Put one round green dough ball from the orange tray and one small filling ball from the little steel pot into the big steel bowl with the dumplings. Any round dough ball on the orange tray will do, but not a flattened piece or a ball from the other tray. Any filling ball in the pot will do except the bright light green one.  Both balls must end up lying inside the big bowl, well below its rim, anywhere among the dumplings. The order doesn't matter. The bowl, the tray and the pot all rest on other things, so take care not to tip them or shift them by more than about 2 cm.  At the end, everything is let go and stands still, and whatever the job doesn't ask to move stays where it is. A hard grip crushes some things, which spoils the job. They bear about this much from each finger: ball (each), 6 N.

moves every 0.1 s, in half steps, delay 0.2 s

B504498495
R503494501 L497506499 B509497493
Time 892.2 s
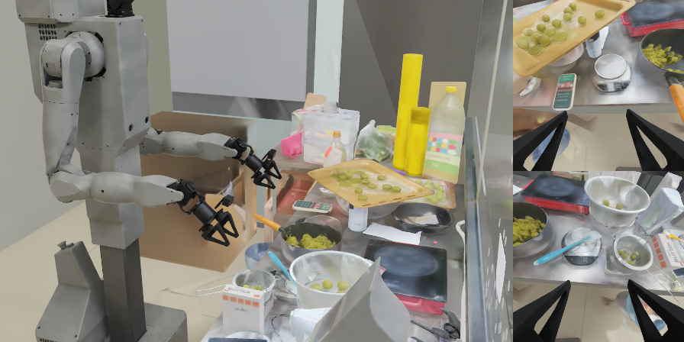C520 R481704629573562470472487405089e339674681 L521706761577561482467513407089e375675802 E500549

R503494501 L497506499 B514495492
R503496501 L497506499 B517493489
L498504501 B519493489
B519492489
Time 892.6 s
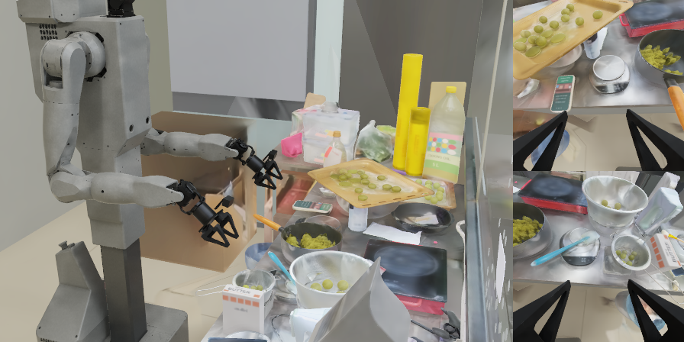C520 R481704627573562470471487405089e339674680 L523706759577561481466513407089e377675801 E500549

B519493489
B519492489
B519492489
B519492489
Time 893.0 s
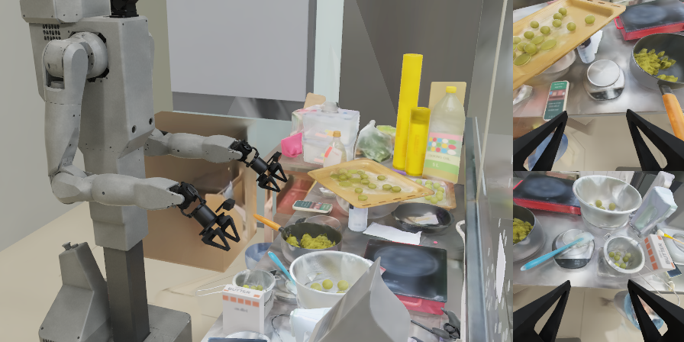C520 R482704621572562468469487406089e342674678 L527706752576561479464513408089e382675798 E500549

B519493489
B519493489
B519493490
B519493490
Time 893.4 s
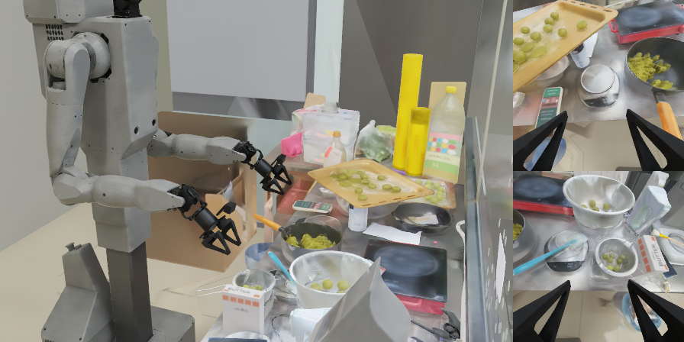C520 R483704615571562466467487407089e344674675 L531706744576561477462513409089e387675794 E500549

B519492489
B519492489
B519492489
B519492489
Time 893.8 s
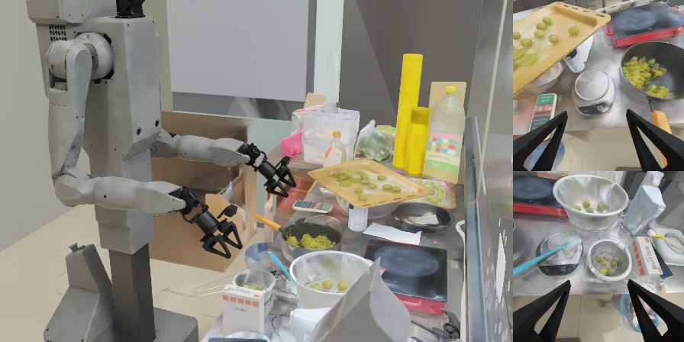C520 R484704608570562464464487407089e346674672 L535706737575561475459513410089e393675790 E500549

B519493489
B519493489
B520493489
B520493489
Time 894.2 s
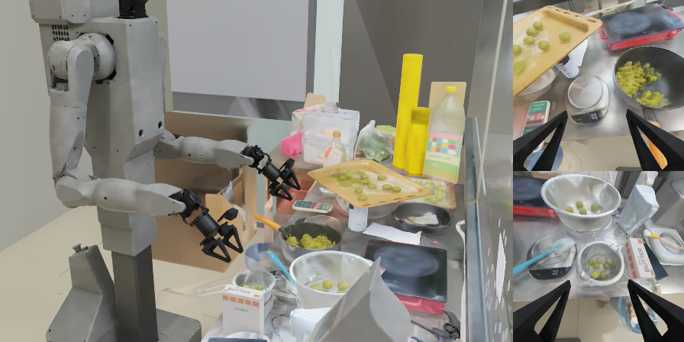C520 R484704603570562463462487408089e348674669 L538706730574561474457513411089e397675786 E500549

B520493490
B519492489
B519492489
B519492489
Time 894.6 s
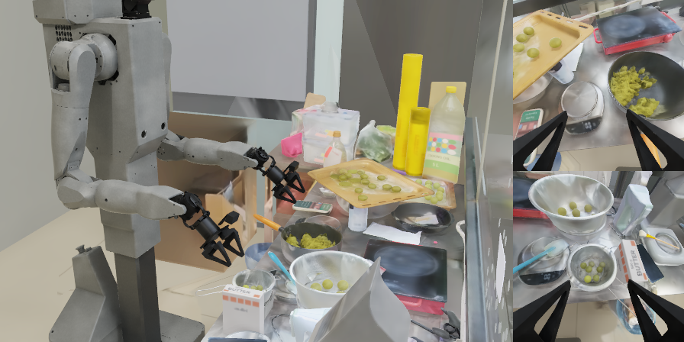C520 R485704597569562461460487409089e351674667 L542706723574561472455513412089e402675782 E500549

B519493489
B519493489
B519493489
B519493489
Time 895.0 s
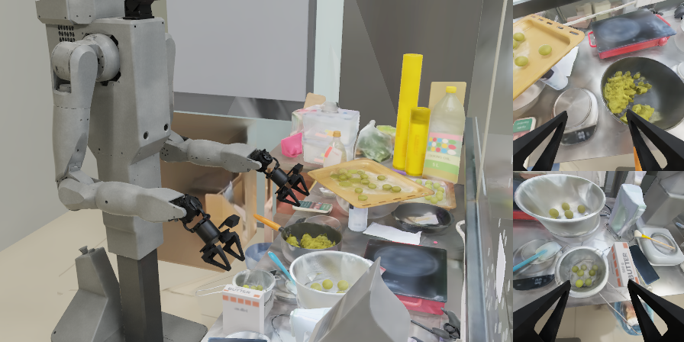C520 R485704591568562460458487410089e353674663 L545706715573561470453513413089e407675778 E500549

B519493490
B519493490
B519492489
B519492489
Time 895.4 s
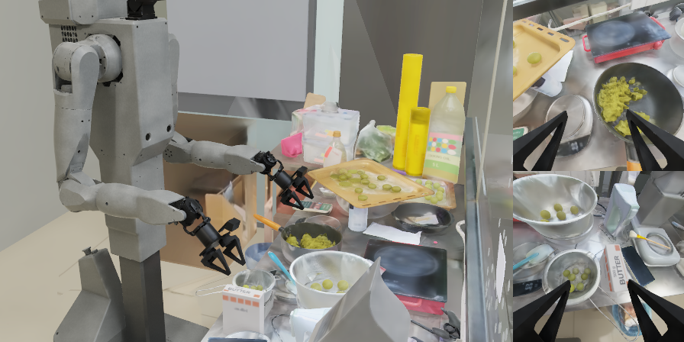C520 R486704585567562458456487411089e355674661 L548706708572561469451513414089e412675773 E500549

B519492489
B520493489
B520493489
B520493489
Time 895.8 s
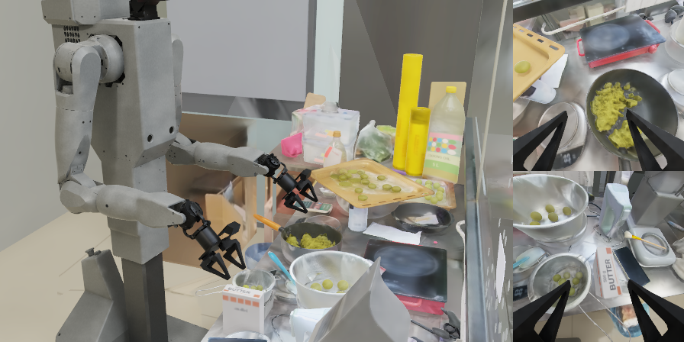C520 R486704578566562457454487412089e356674657 L551706700572561467449513415089e416675769 E500549

B519493489
B519493489
B519493489
B519493489
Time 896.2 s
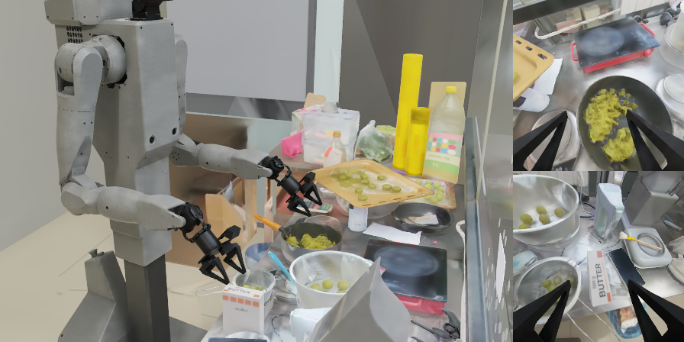C520 R486704572565562455452487413089e358674654 L554706693571561465447513416089e421675764 E500549

B519492490
B519492490
B519492489
B519493489
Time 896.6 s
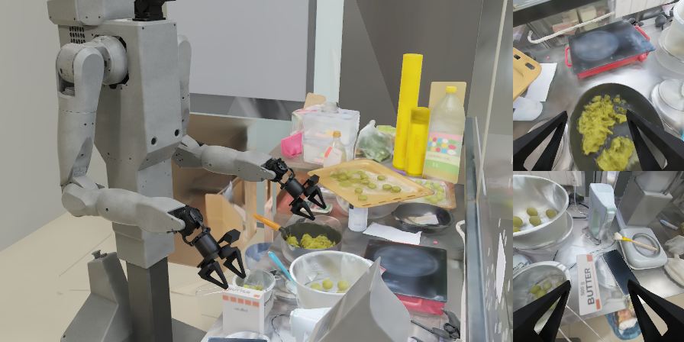C520 R485704566564562454450487414089e360674651 L557706685570561464445513417089e425675760 E500549

B519493489
B520493489
B520493489
B520493489
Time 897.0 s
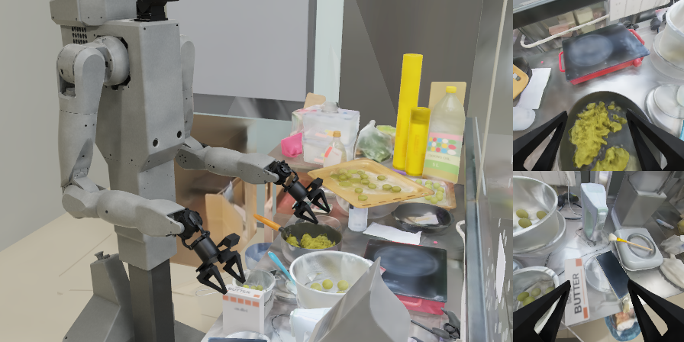C520 R485704560563562452448487416089e362674648 L559706677569561462443513419089e429675755 E500549

B519493489
B519493489
B519493489
B519493489
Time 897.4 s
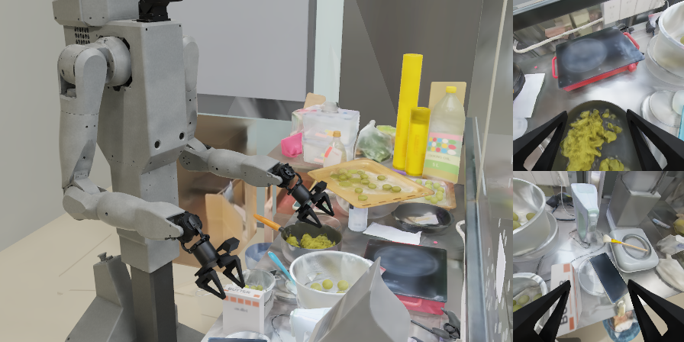C520 R485704554561562451446487417089e364674645 L561706669568561460442513420089e433675750 E500549

B519493489
B519493489
B519493489
B515494493
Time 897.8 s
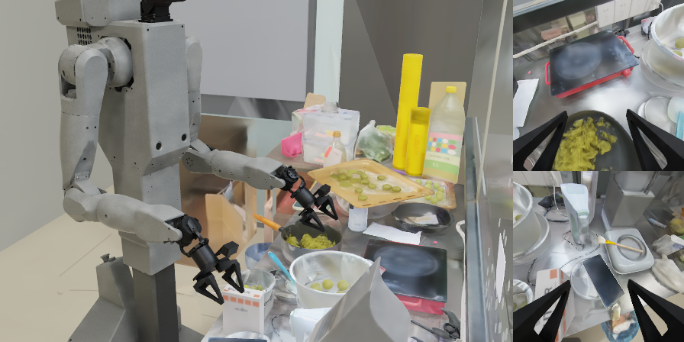C520 R484704548560562449444487418089e365674642 L563706661567561459440513421089e437675745 E500549

B510496496
B506498498
hold
hold
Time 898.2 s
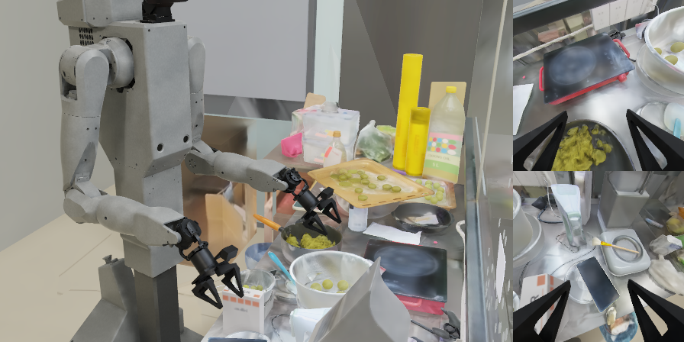C520 R484704544559562448443487419089e366674639 L565706656567561458438513422089e440675742 E500549

hold
hold
R502500506501492504460 L502498506501498502470
R504500512500484507460 L504492515501498504470
R505498514498476511460 L510486527500496507483
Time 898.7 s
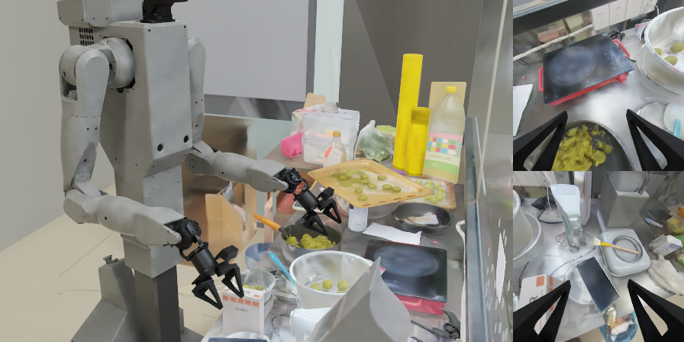C520 R484704544560562449443487419082e366674638 L565706655566562458438513422082e441675741 E500549

R504494512498474514475 L514478535500496507500
R504492515499472516490 L518472544503496508500
R508490521498470514500 L520468553503494508500
R512490529498468517500 L528464567502494509500
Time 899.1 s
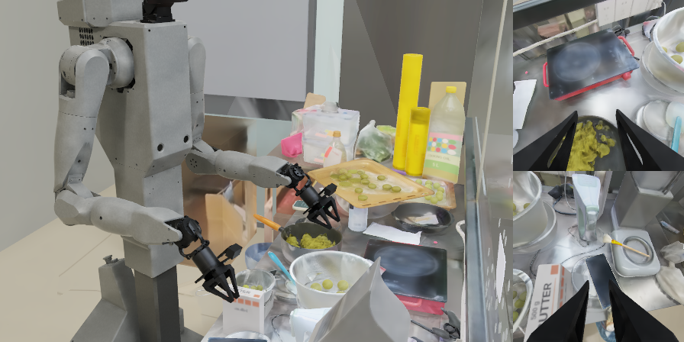C520 R486705549562567461459485410029e361673629 L567703661564565460440511421057e442674743 E500549

R512490533499466518500 L528464574502494509500
R516488535498464517500 L532466583503494508500
R519486536496464518500 L532468589504494509500
R520486543497462520500 L530474590503494510500
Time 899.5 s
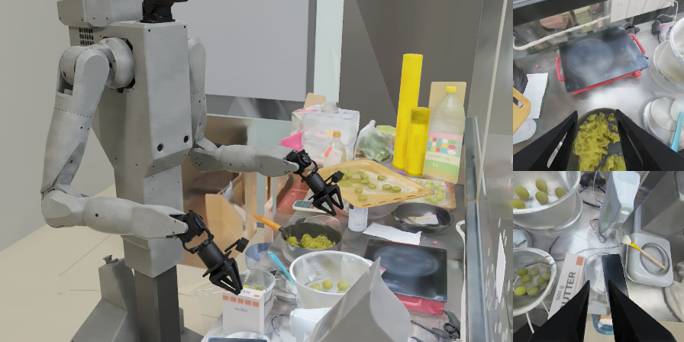C520 R489704559562575477484484403028e357669615 L572696674561570464443508418057e446673748 E500549

R522484546497462520500 L533474608505494514500e620414707
R522482543496462518500 L546472638508492517500e625394714
R525482544498460517500 L554468659509490518500e621382709
R527484542499460518500 L557470670510490520500e614372702
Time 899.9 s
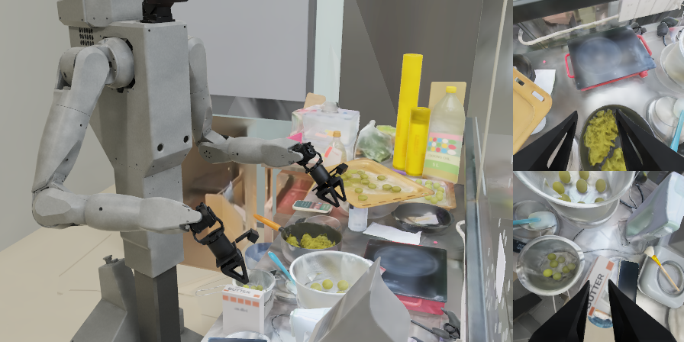C520 R493704572555583495514485402028e358662599 L575693683559572464444504417057e454669762 E500549

R527484540496462518500 L558470681511490522500e605366691
R528490537496462518500 L563470690510488523500e596362678
R526496538498462517500 L569468696511488522500e586360665
R524506529498462517500 L573472695510488520500e581358652
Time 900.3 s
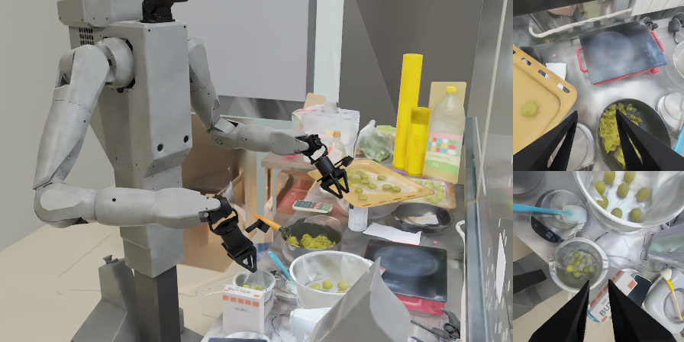C520 R497703585543590510543490410028e366654585 L580691696556576466446502416057e464660780 E500549

R524512522498464517500 L572476686509488518500e573360635
R520514510498468514500e560480483 L573492660509490516500e572372609
R518516507500470513500e556486491 L573506638508490514500e571384584
R515518514501472512500 L566520598506494508500e566406555
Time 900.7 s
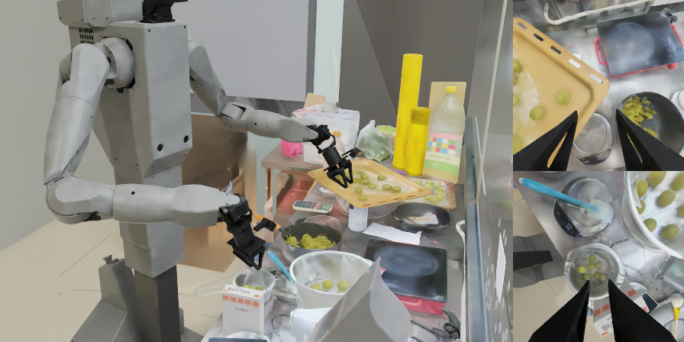C520 R499707592526595519566497425028e377648577 L587689716550581471450500414057e473646796 E500549

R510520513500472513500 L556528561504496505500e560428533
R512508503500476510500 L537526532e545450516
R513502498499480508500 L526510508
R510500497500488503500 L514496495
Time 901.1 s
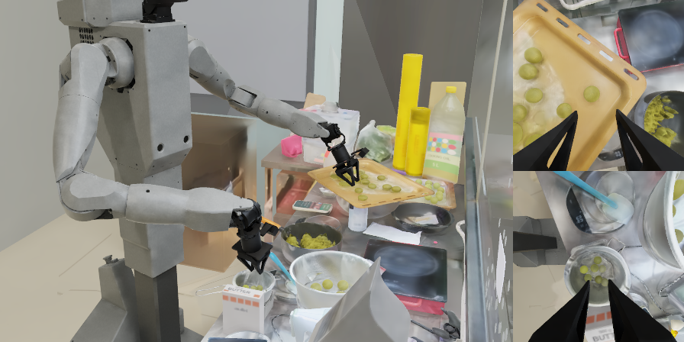C520 R499712595512596524580505440028e385645576 L596695732546585475453500412057e482632806 E500549

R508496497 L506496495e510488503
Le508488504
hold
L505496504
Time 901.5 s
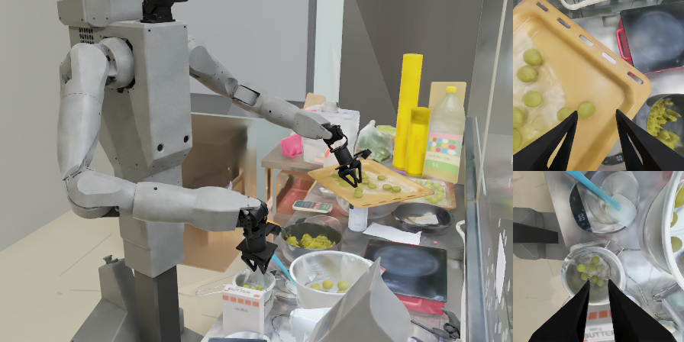C520 R502711594509596525584506446028e390643575 L598696730546585474453499412057e485630806 E500549

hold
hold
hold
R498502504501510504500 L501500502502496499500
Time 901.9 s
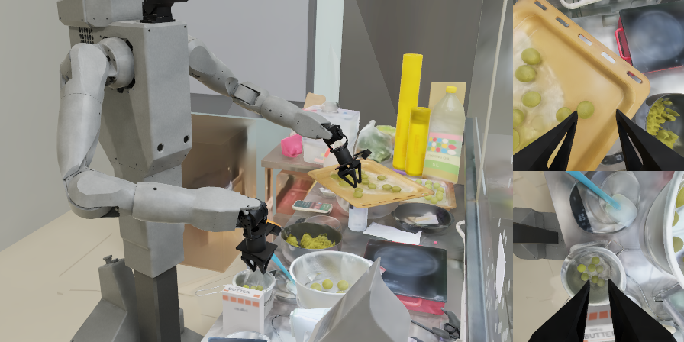C520 R501711594509596525584507446028e389643575 L598696731546585474453499412057e486629806 E500549

R495502506502520506500 L501502502502494499500
R496504511502524506500 L499502498500488500500e507492502
R494506515503524508500 L496506498498482501500e506494501
R500504513502514503500 L497502500500476500500
R504504509 L504494499500472497500
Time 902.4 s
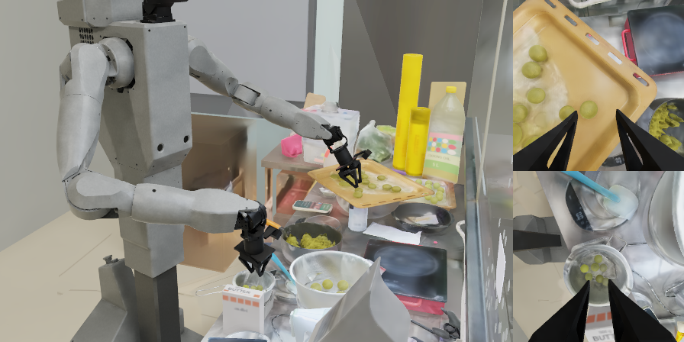C520 R499713594507597524576511435028e389645576 L598697732548585479460500409057e485630805 E500549

R505506506 L494504489496468501500e490534477
R504506505 L484516485495466504500e492528479
R505506506 L492508496500464500500
R504508505e503516518 L504496499498462497500
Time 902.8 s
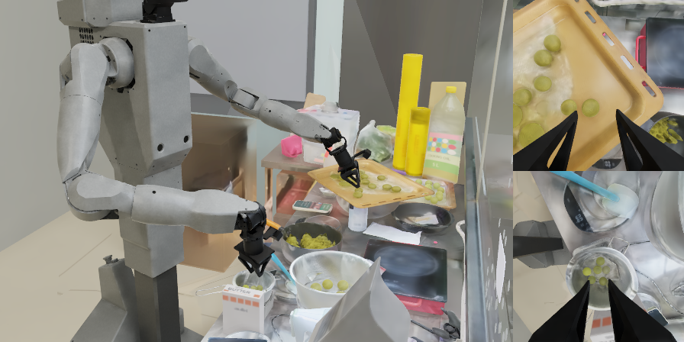C520 R499714596507597524573512433028e388646577 L598697733551585490480501402057e484635802 E500549

R504510505e503516520 L495504486494462499500
R502516509 L489512488496462501500
R500516510 L490512497496462501500e568420534
R501508504 L496506491496478501500e590382557
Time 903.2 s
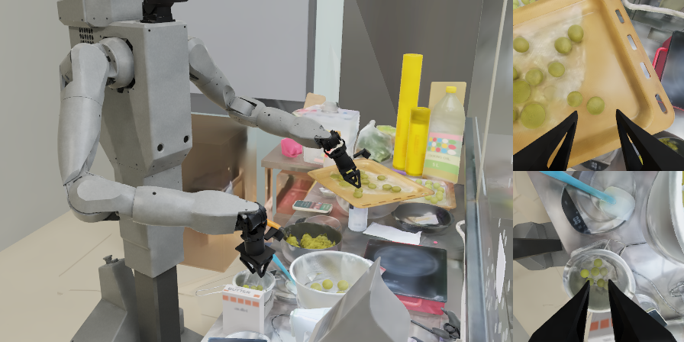C520 R500715596508597525572511432028e388648580 L598698735553584508511502401057e483641796 E500549

R502508503 L506496511503472500500e650294577
R504510502 L516484531506460498500e670268557
R505514504 L514488539506450498500e678260534
R504514505 L512492559506444498500e663272518
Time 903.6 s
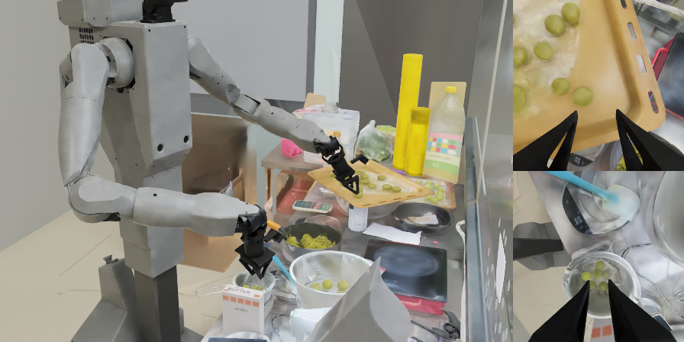C520 R500717597508596525573512432028e389649581 L595701728551586507517498401057e488637796 E500549

R504514505e503516520 L512496579509436498500e652282506
R502516506e503516520 L510500597510436500500e634298505
R500520513 L511500612512434499500e618312504
R502518509 L516500625513436498500e600330507
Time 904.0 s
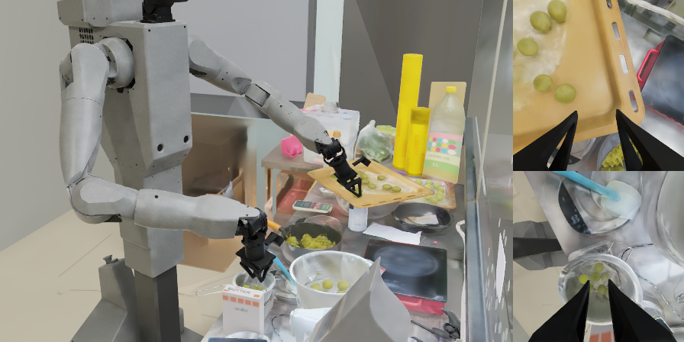C520 R501719597508597524573511432028e389650582 L595701720551586507520496402057e501625797 E500549

R504514505 L520498633513440498500e584348509
R506524508 L527512640512444496500e569374506
R506534511 L537524640512448496500e557400502
R504536512 L544530635512454496500e544424499
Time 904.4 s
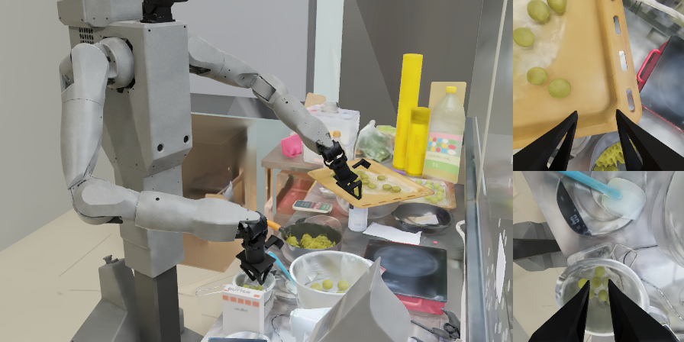C520 R501723598508597524573511432028e390652585 L595703719549586510526497404057e508617795 E500549

R504532515e509518528 L547532620509462496500e534448495
R504522509e506516525 L545526596506470495500e522468493
R501516512 L539516568504480495500e512484493
R502506506 L528496527502492496500
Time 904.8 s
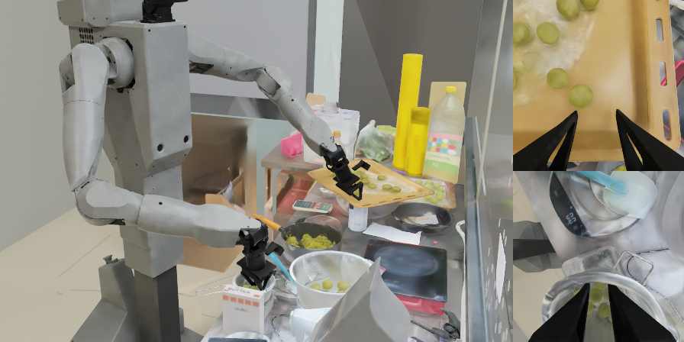C520 R501729600508597524573511432028e391654588 L597709731546586521541501409057e512611795 E500549

L510494500
R503500498 L496504498
R503500498 L496504498
L496502498
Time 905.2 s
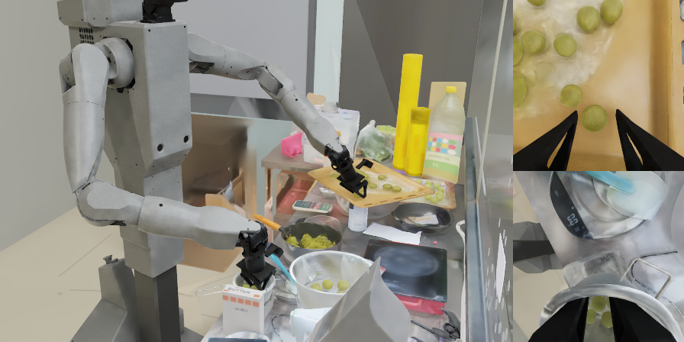C520 R500731601507597525573512433028e391656590 L602709738547585525547500412057e514609794 E500549

L496502498
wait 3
R504498495500500500495 L496502501500500500495
R508494491500500500495 L494504502500500500495
R507494492500500500495 L495502504500500500495
R505496496500500500495 L498500501500500500495
R500498500500500500495 L497502500500500500495
R498500501500500500495 L498502501500500500495
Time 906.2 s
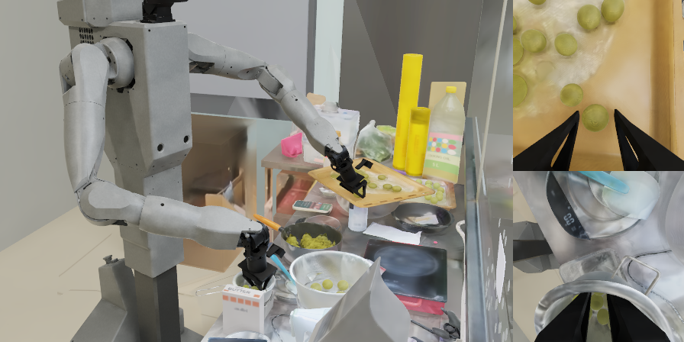C520 R502730600507597525573512432021e392655590 L601709738546585525547501412051e514609794 E500549

R498500501500500500495 L498502501500500500495
L498502501500500500495
L500502500500500500495
L500500500500500500495
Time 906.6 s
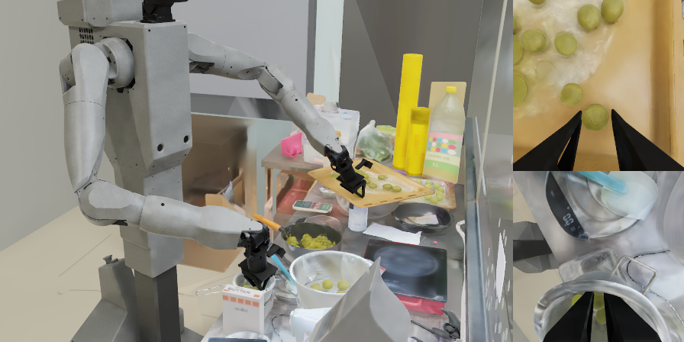C520 R502730600507597525573512432013e392655590 L601709738546585525547501412043e514609794 E500549

L500500500500500500495
L500500500500500500495
R499492498 L500486500500500500495
R498486497 L497470500
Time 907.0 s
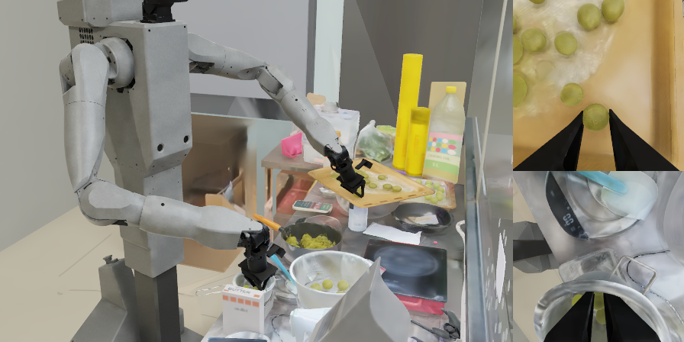C520 R502730600507597525573512432013e392655590 L601709738546585525547501412035e514608795 E500549

R499474496 L498444497500512497500
R497466490 L501424494498522494500
R497452480 L500422480498530491500
R498442477 L499430466500534490500e487466532
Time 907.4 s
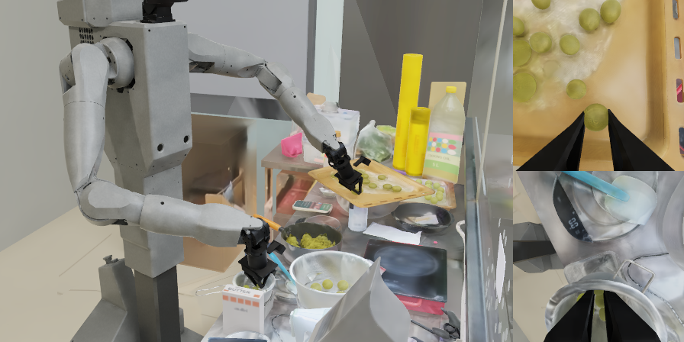C520 R502727601507596526573512433013e392655589 L599704737547585523542501409032e513605797 E500549

R498430474495502494500e480490480 L493456448498538491500e489484518
R497424472490504490500e470494483 L482484439498540494500
R502428479486506485500 L473508448502538496500
R502438486485506484500 L484504445500538493500
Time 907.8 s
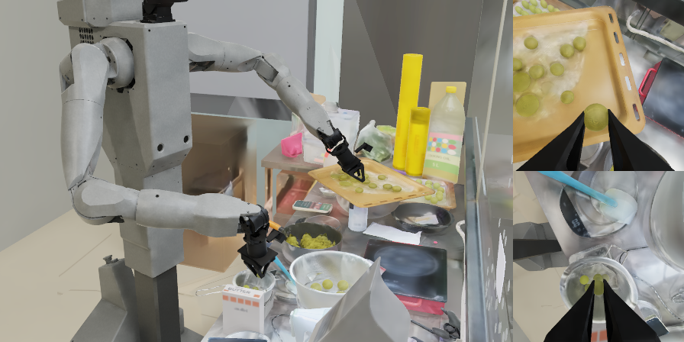C520 R503714596511597523573508432013e389652585 L600691728559581508519496402032e511598803 E500549

R517448490484506482500 L491496442497538492500
R531454492485506484500 L490498443500536493500
R550464493484506482500e518516527 L487500442500536493500
R559472496484506482500e526524541 L488500441500538493500
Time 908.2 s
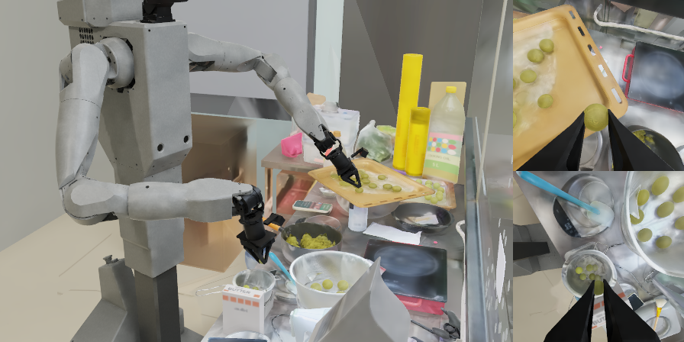C520 R505702593522597512570493429013e385652583 L596692718562578492491496400032e511599803 E500549

R568484514486506481500 L488498437498538494500
R565498526487504482500 L490494437497538492500
R560502520489504486500 L492494433498538491500
R557500510490506487500e535524554 L490496433498536491500
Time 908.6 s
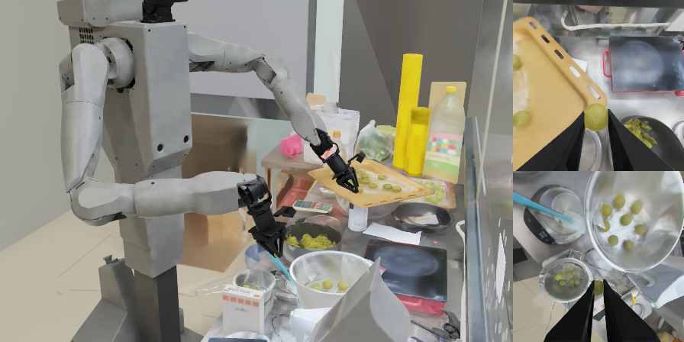C520 R517696590536593498564474428013e390654588 L593693706561575474464497407032e511600802 E500549

R549496506493504490500e532524553 L489496426498534494500
R544498515496502491500 L489498426500534493500
R529502516 L496496441500524493500
R520502507498502497500 L496496455498514497500
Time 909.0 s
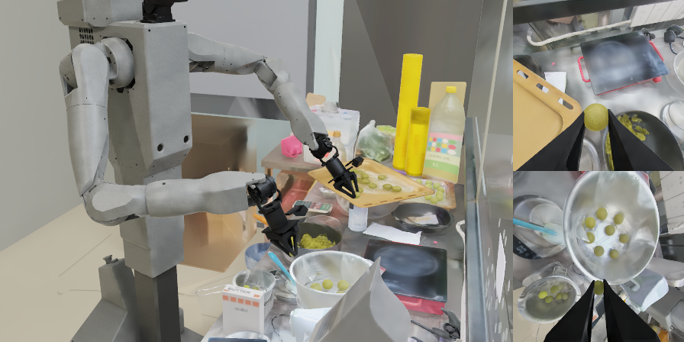C520 R527695590543590489558463427013e396658597 L590693693556571458441499419032e512602800 E500549

R511500502e509510526 L500496477499506498500
R507500502e506510521 L505496494e496510498
R500504510 L506496501e496508501
R499506508
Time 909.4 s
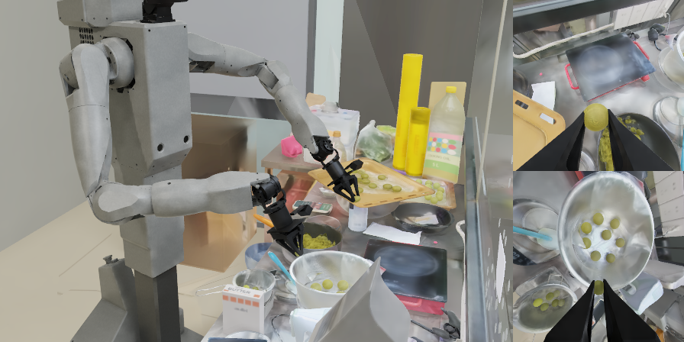C520 R531695591545588487557460428013e399659600 L589692685553569451433499426032e514605797 E500549

L494512505
L498506501
L503498498
L504496499
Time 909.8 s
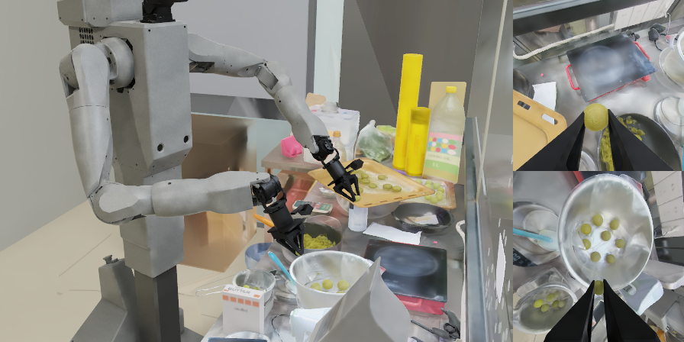C520 R531695591545588487557460428013e399660602 L589692685553569452433500426032e513606797 E500549

hold
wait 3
R511500492 L497500492
R522500486 L495500484500502500500
R542500479 L490500467500506500500
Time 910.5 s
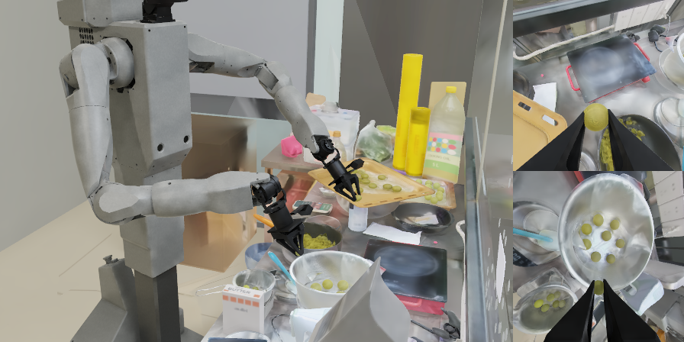C520 R531696591545589487557461428013e400660602 L589692685554569452433500426032e513606797 E500549

R560494473e559490526 L486498455498508501500
R576510465e576486535 L484496442497510500500
R583532468 L482494433497512500500
R575566474 L478496424499516498500
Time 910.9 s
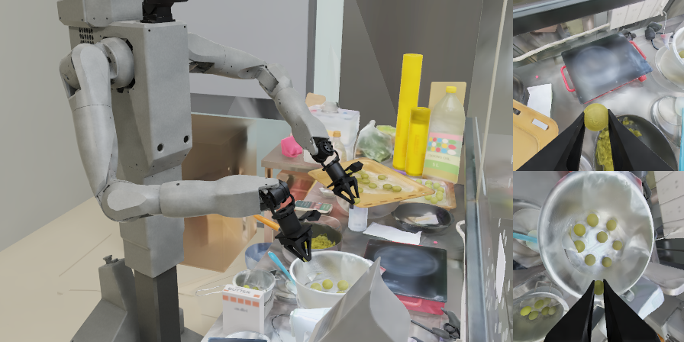C520 R538698586544589488557461428013e407658604 L587692680552570450431500428032e514608794 E500549

R568586481 L475496416499518498500
R548594491 L477496420497516500500
R532594499 L480494427497514500500
R522574503 L485494444497510500500
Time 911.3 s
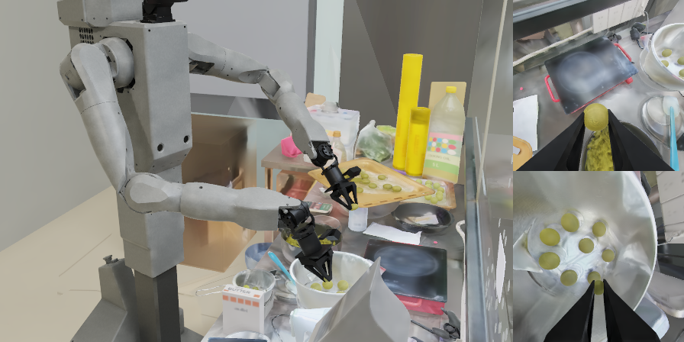C520 R552712579545588487557460428013e422654610 L583692666547569445423500436032e516613788 E500549

R518560504 L488496451499508498500e501526474
R518534501 L492496466e498522481
R518516501 L491498472
R513504500 L487510490
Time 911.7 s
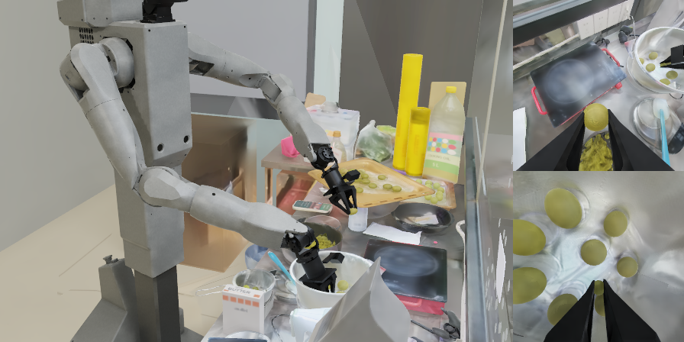C520 R554729579543589487558462428013e430651615 L580691656544568441419501441032e517617783 E500549

R510498503 L495506496
R506496501
R504496499
R503496500
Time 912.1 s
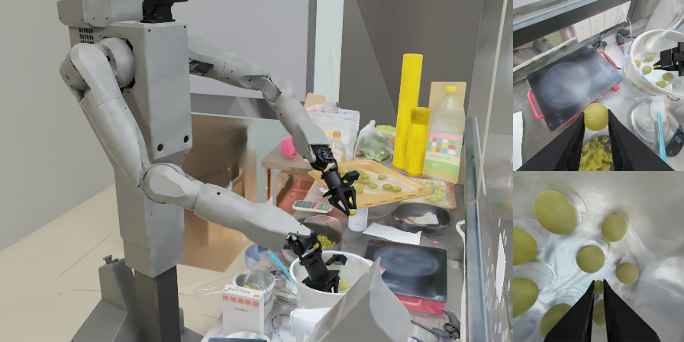C520 R556730578544589487558461428013e433649616 L579691653543568440419501442032e517618781 E500549

R504496502
R503496500
R503498500
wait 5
R500498500500498500515
R500498500500498500515
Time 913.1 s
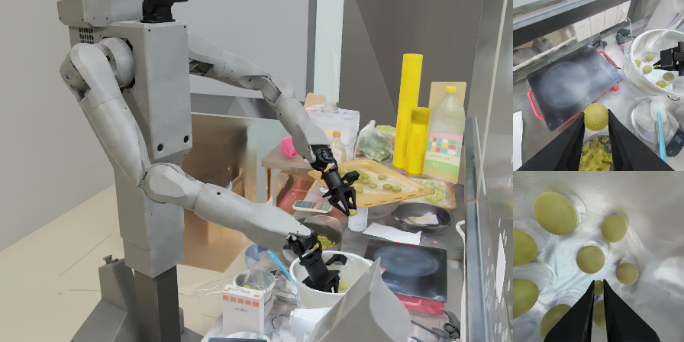C520 R556730579544589487558461428013e433649616 L579691653543568440419501442032e517618781 E500549

R498500497500500500508
R498500497
R496486501 L496500491
R493472500 L488500481
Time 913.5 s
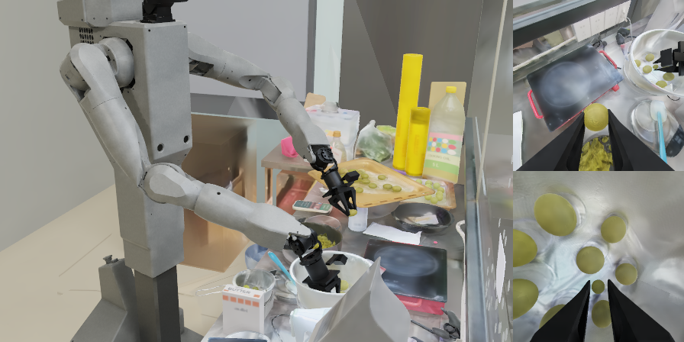C520 R557730579545589488558461428027e433649616 L579691653543568440419501442032e517619781 E500549

R488450501 L477500462
R476442495 L470502450
R465424494e438522454 L462500433
R460408497e436518448 L454496419
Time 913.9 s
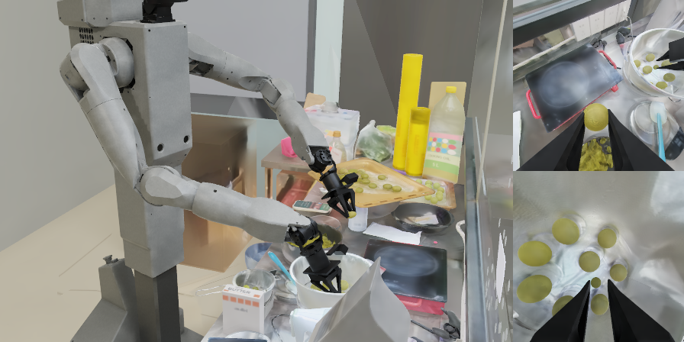C520 R556720581546588490557462428027e427651613 L577693649544568442419502441032e518621777 E500549

R442398489 L447494402
R429396478 L438496391
R403422468 L434496382e485562416
R386446461 L433496378e479564408
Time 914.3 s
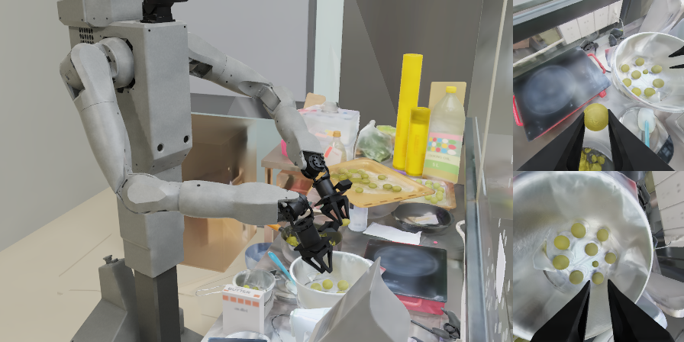C520 R549702583546588490558462428027e416655606 L569693635544568442419502441032e517627768 E500549

R377482460 L433508378
R379498456e390522480 L427530380
R399502466e411520494 L446544398507502510500
R444508485 L474530435510500510500
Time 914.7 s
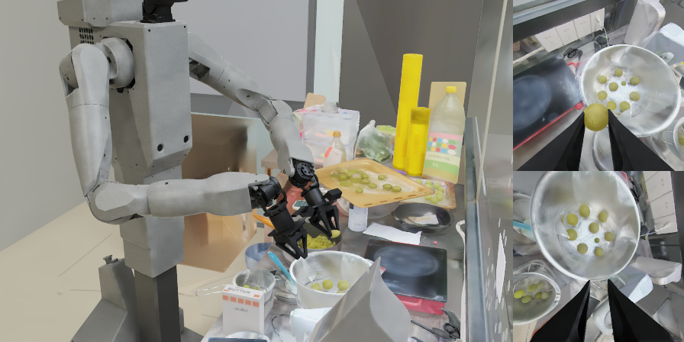C520 R529691577546588489558461428027e398657596 L557693613543568441419501441032e515637751 E500549

R455508496 L488532437514496512500e480526413
R465496494 L501558449522492516500e475524404
R466496491 L496588448527490522500e473520385
R475502487e482510513 L488590454524494522500
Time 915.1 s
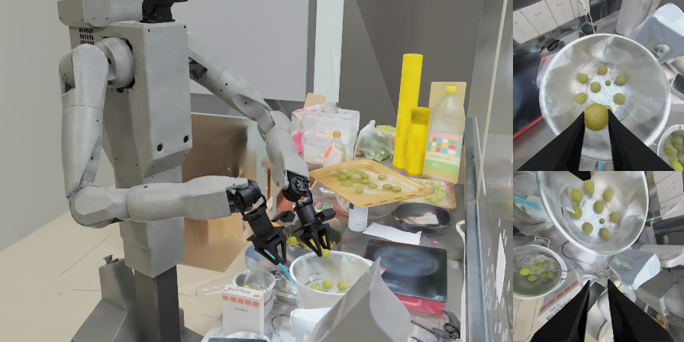C520 R516691573545588488557461428027e386660596 L552702600539576448420500441032e511643733 E500549

R487502492e496512521 L499576463518496517500
R496504501 L511556474509498508500
R504504515 L518546487
R503500510 L512532493
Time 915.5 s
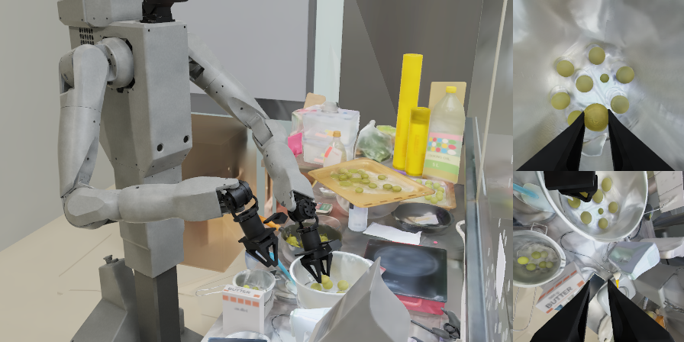C520 R511691568545589487556461427027e382661596 L550719592529588462422499438032e507646715 E500549

L508524494
Re505508516 L505508494
Re505508516 L503496490e507492492
R502504506 L504494495e509492496
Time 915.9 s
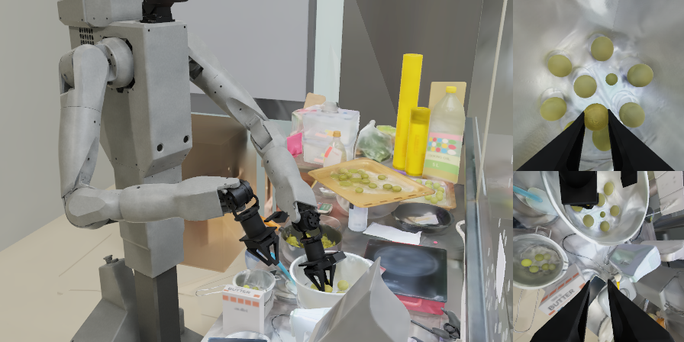C520 R511691570545589488557461428027e382661597 L552727592529589464423499437032e505645711 E500549

L508492497
R499500496 L508494497
L506494498
L502496499
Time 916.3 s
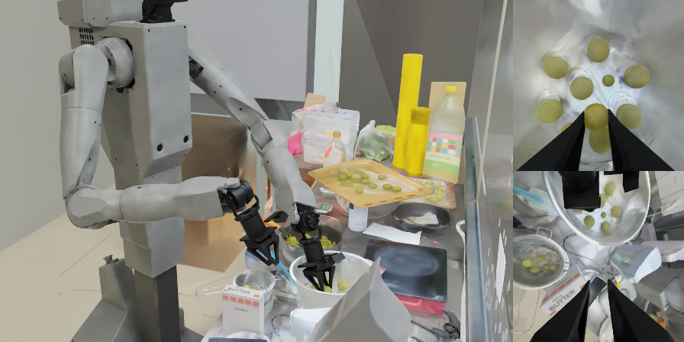C520 R511691570545589488557461427027e383662599 L552727591529588464422500437032e506645710 E500549

hold
hold
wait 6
L500500500500500500515
L500500500500500500515
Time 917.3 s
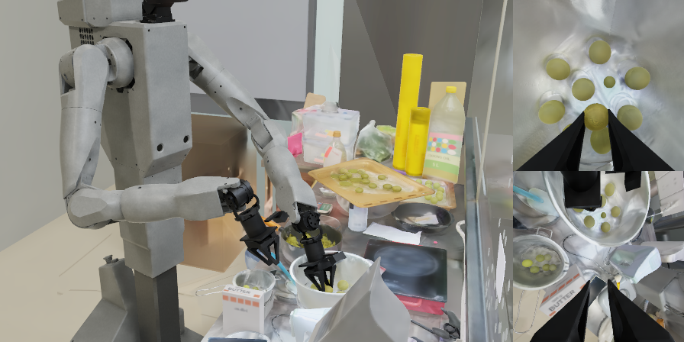C520 R512691570545589488557461428027e383662599 L552726591529588463422500437032e506645710 E500549

L500498500500500500509
hold
L498484504
L495472506
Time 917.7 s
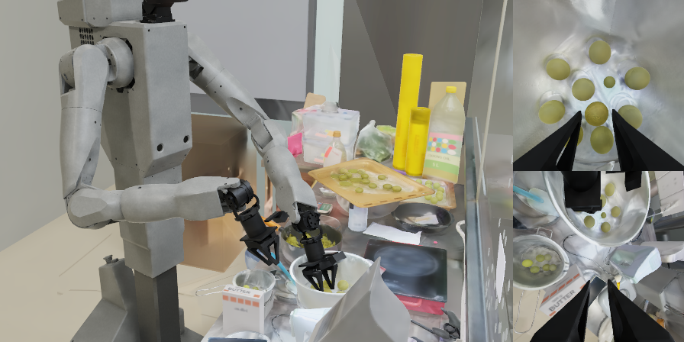C520 R512691570545589488557461428027e383662599 L552726591529588463422500437046e506644710 E500549

L488448514e524488535
L484436522e528484544
L485412526492500493500
L489394528482498483500
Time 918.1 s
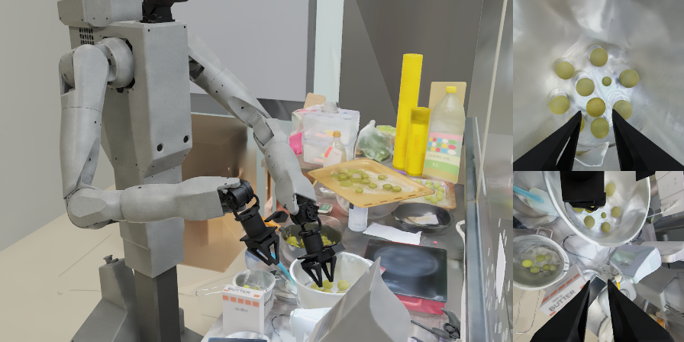C520 R512691570545589488557461428027e383662599 L550719592529588463423499437046e509643715 E500549

L485408529480498483500
L478438534485500486500
L482466529491498492500
L489474518495498494500
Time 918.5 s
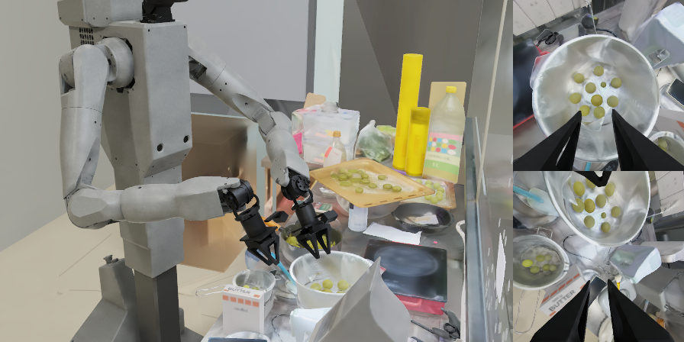C520 R512691570545589488557461428027e383662599 L548697596538580453423499436046e513641727 E500549

L493486508
L496498501
L496506501
L497506502
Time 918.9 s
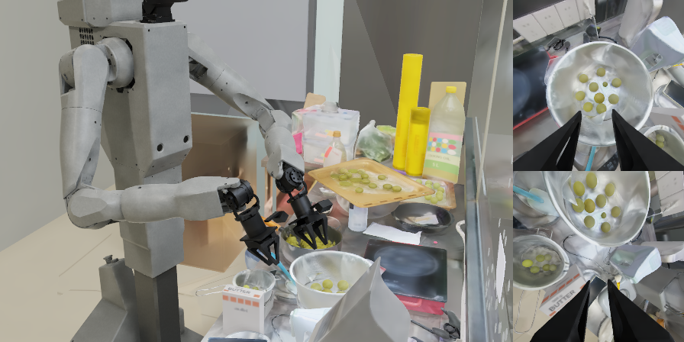C520 R512691570545589488557461428027e383662599 L547692599542576451424500435046e513641733 E500549

L497506502
L496506501
L496504501
hold
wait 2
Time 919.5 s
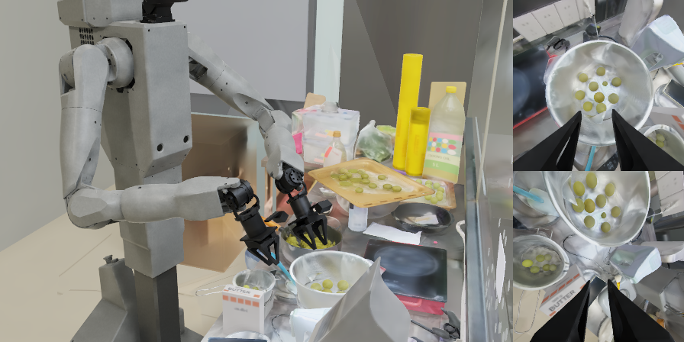C520 R512691570545589488557461428027e383662599 L547693599542577451424500435046e513641733 E500549

hold
hold
hold
hold
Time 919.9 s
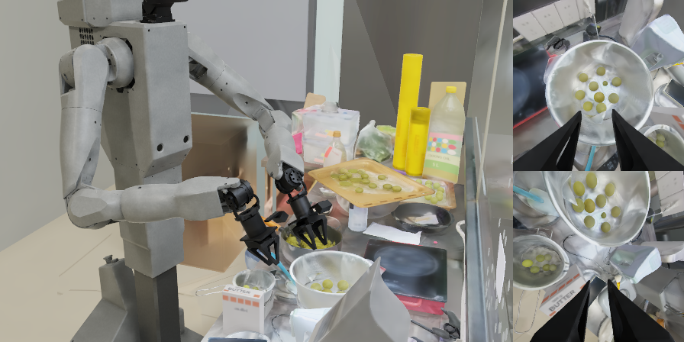C520 R512691570545589488557461428027e383662599 L547693599542577451424500435046e513642733 E500549

hold
hold
hold
hold
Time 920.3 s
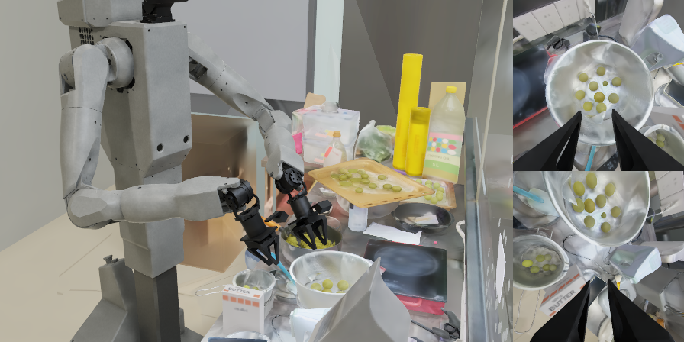C520 R512691570545589488557461428027e383662599 L547693599542577451424500435046e513642733 E500549

hold
hold
hold
hold
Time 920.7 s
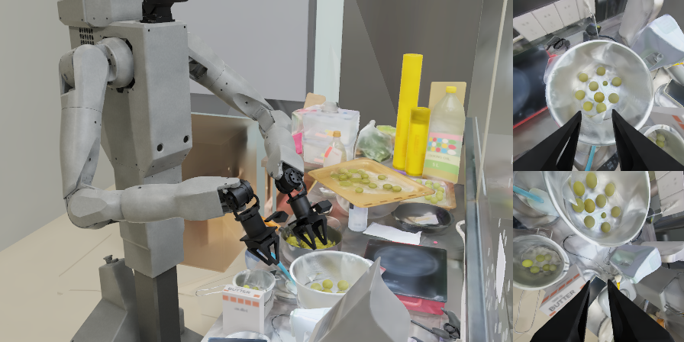C520 R512691570545589488557461428027e383662599 L547693599542577451424500435046e513642733 E500549

done
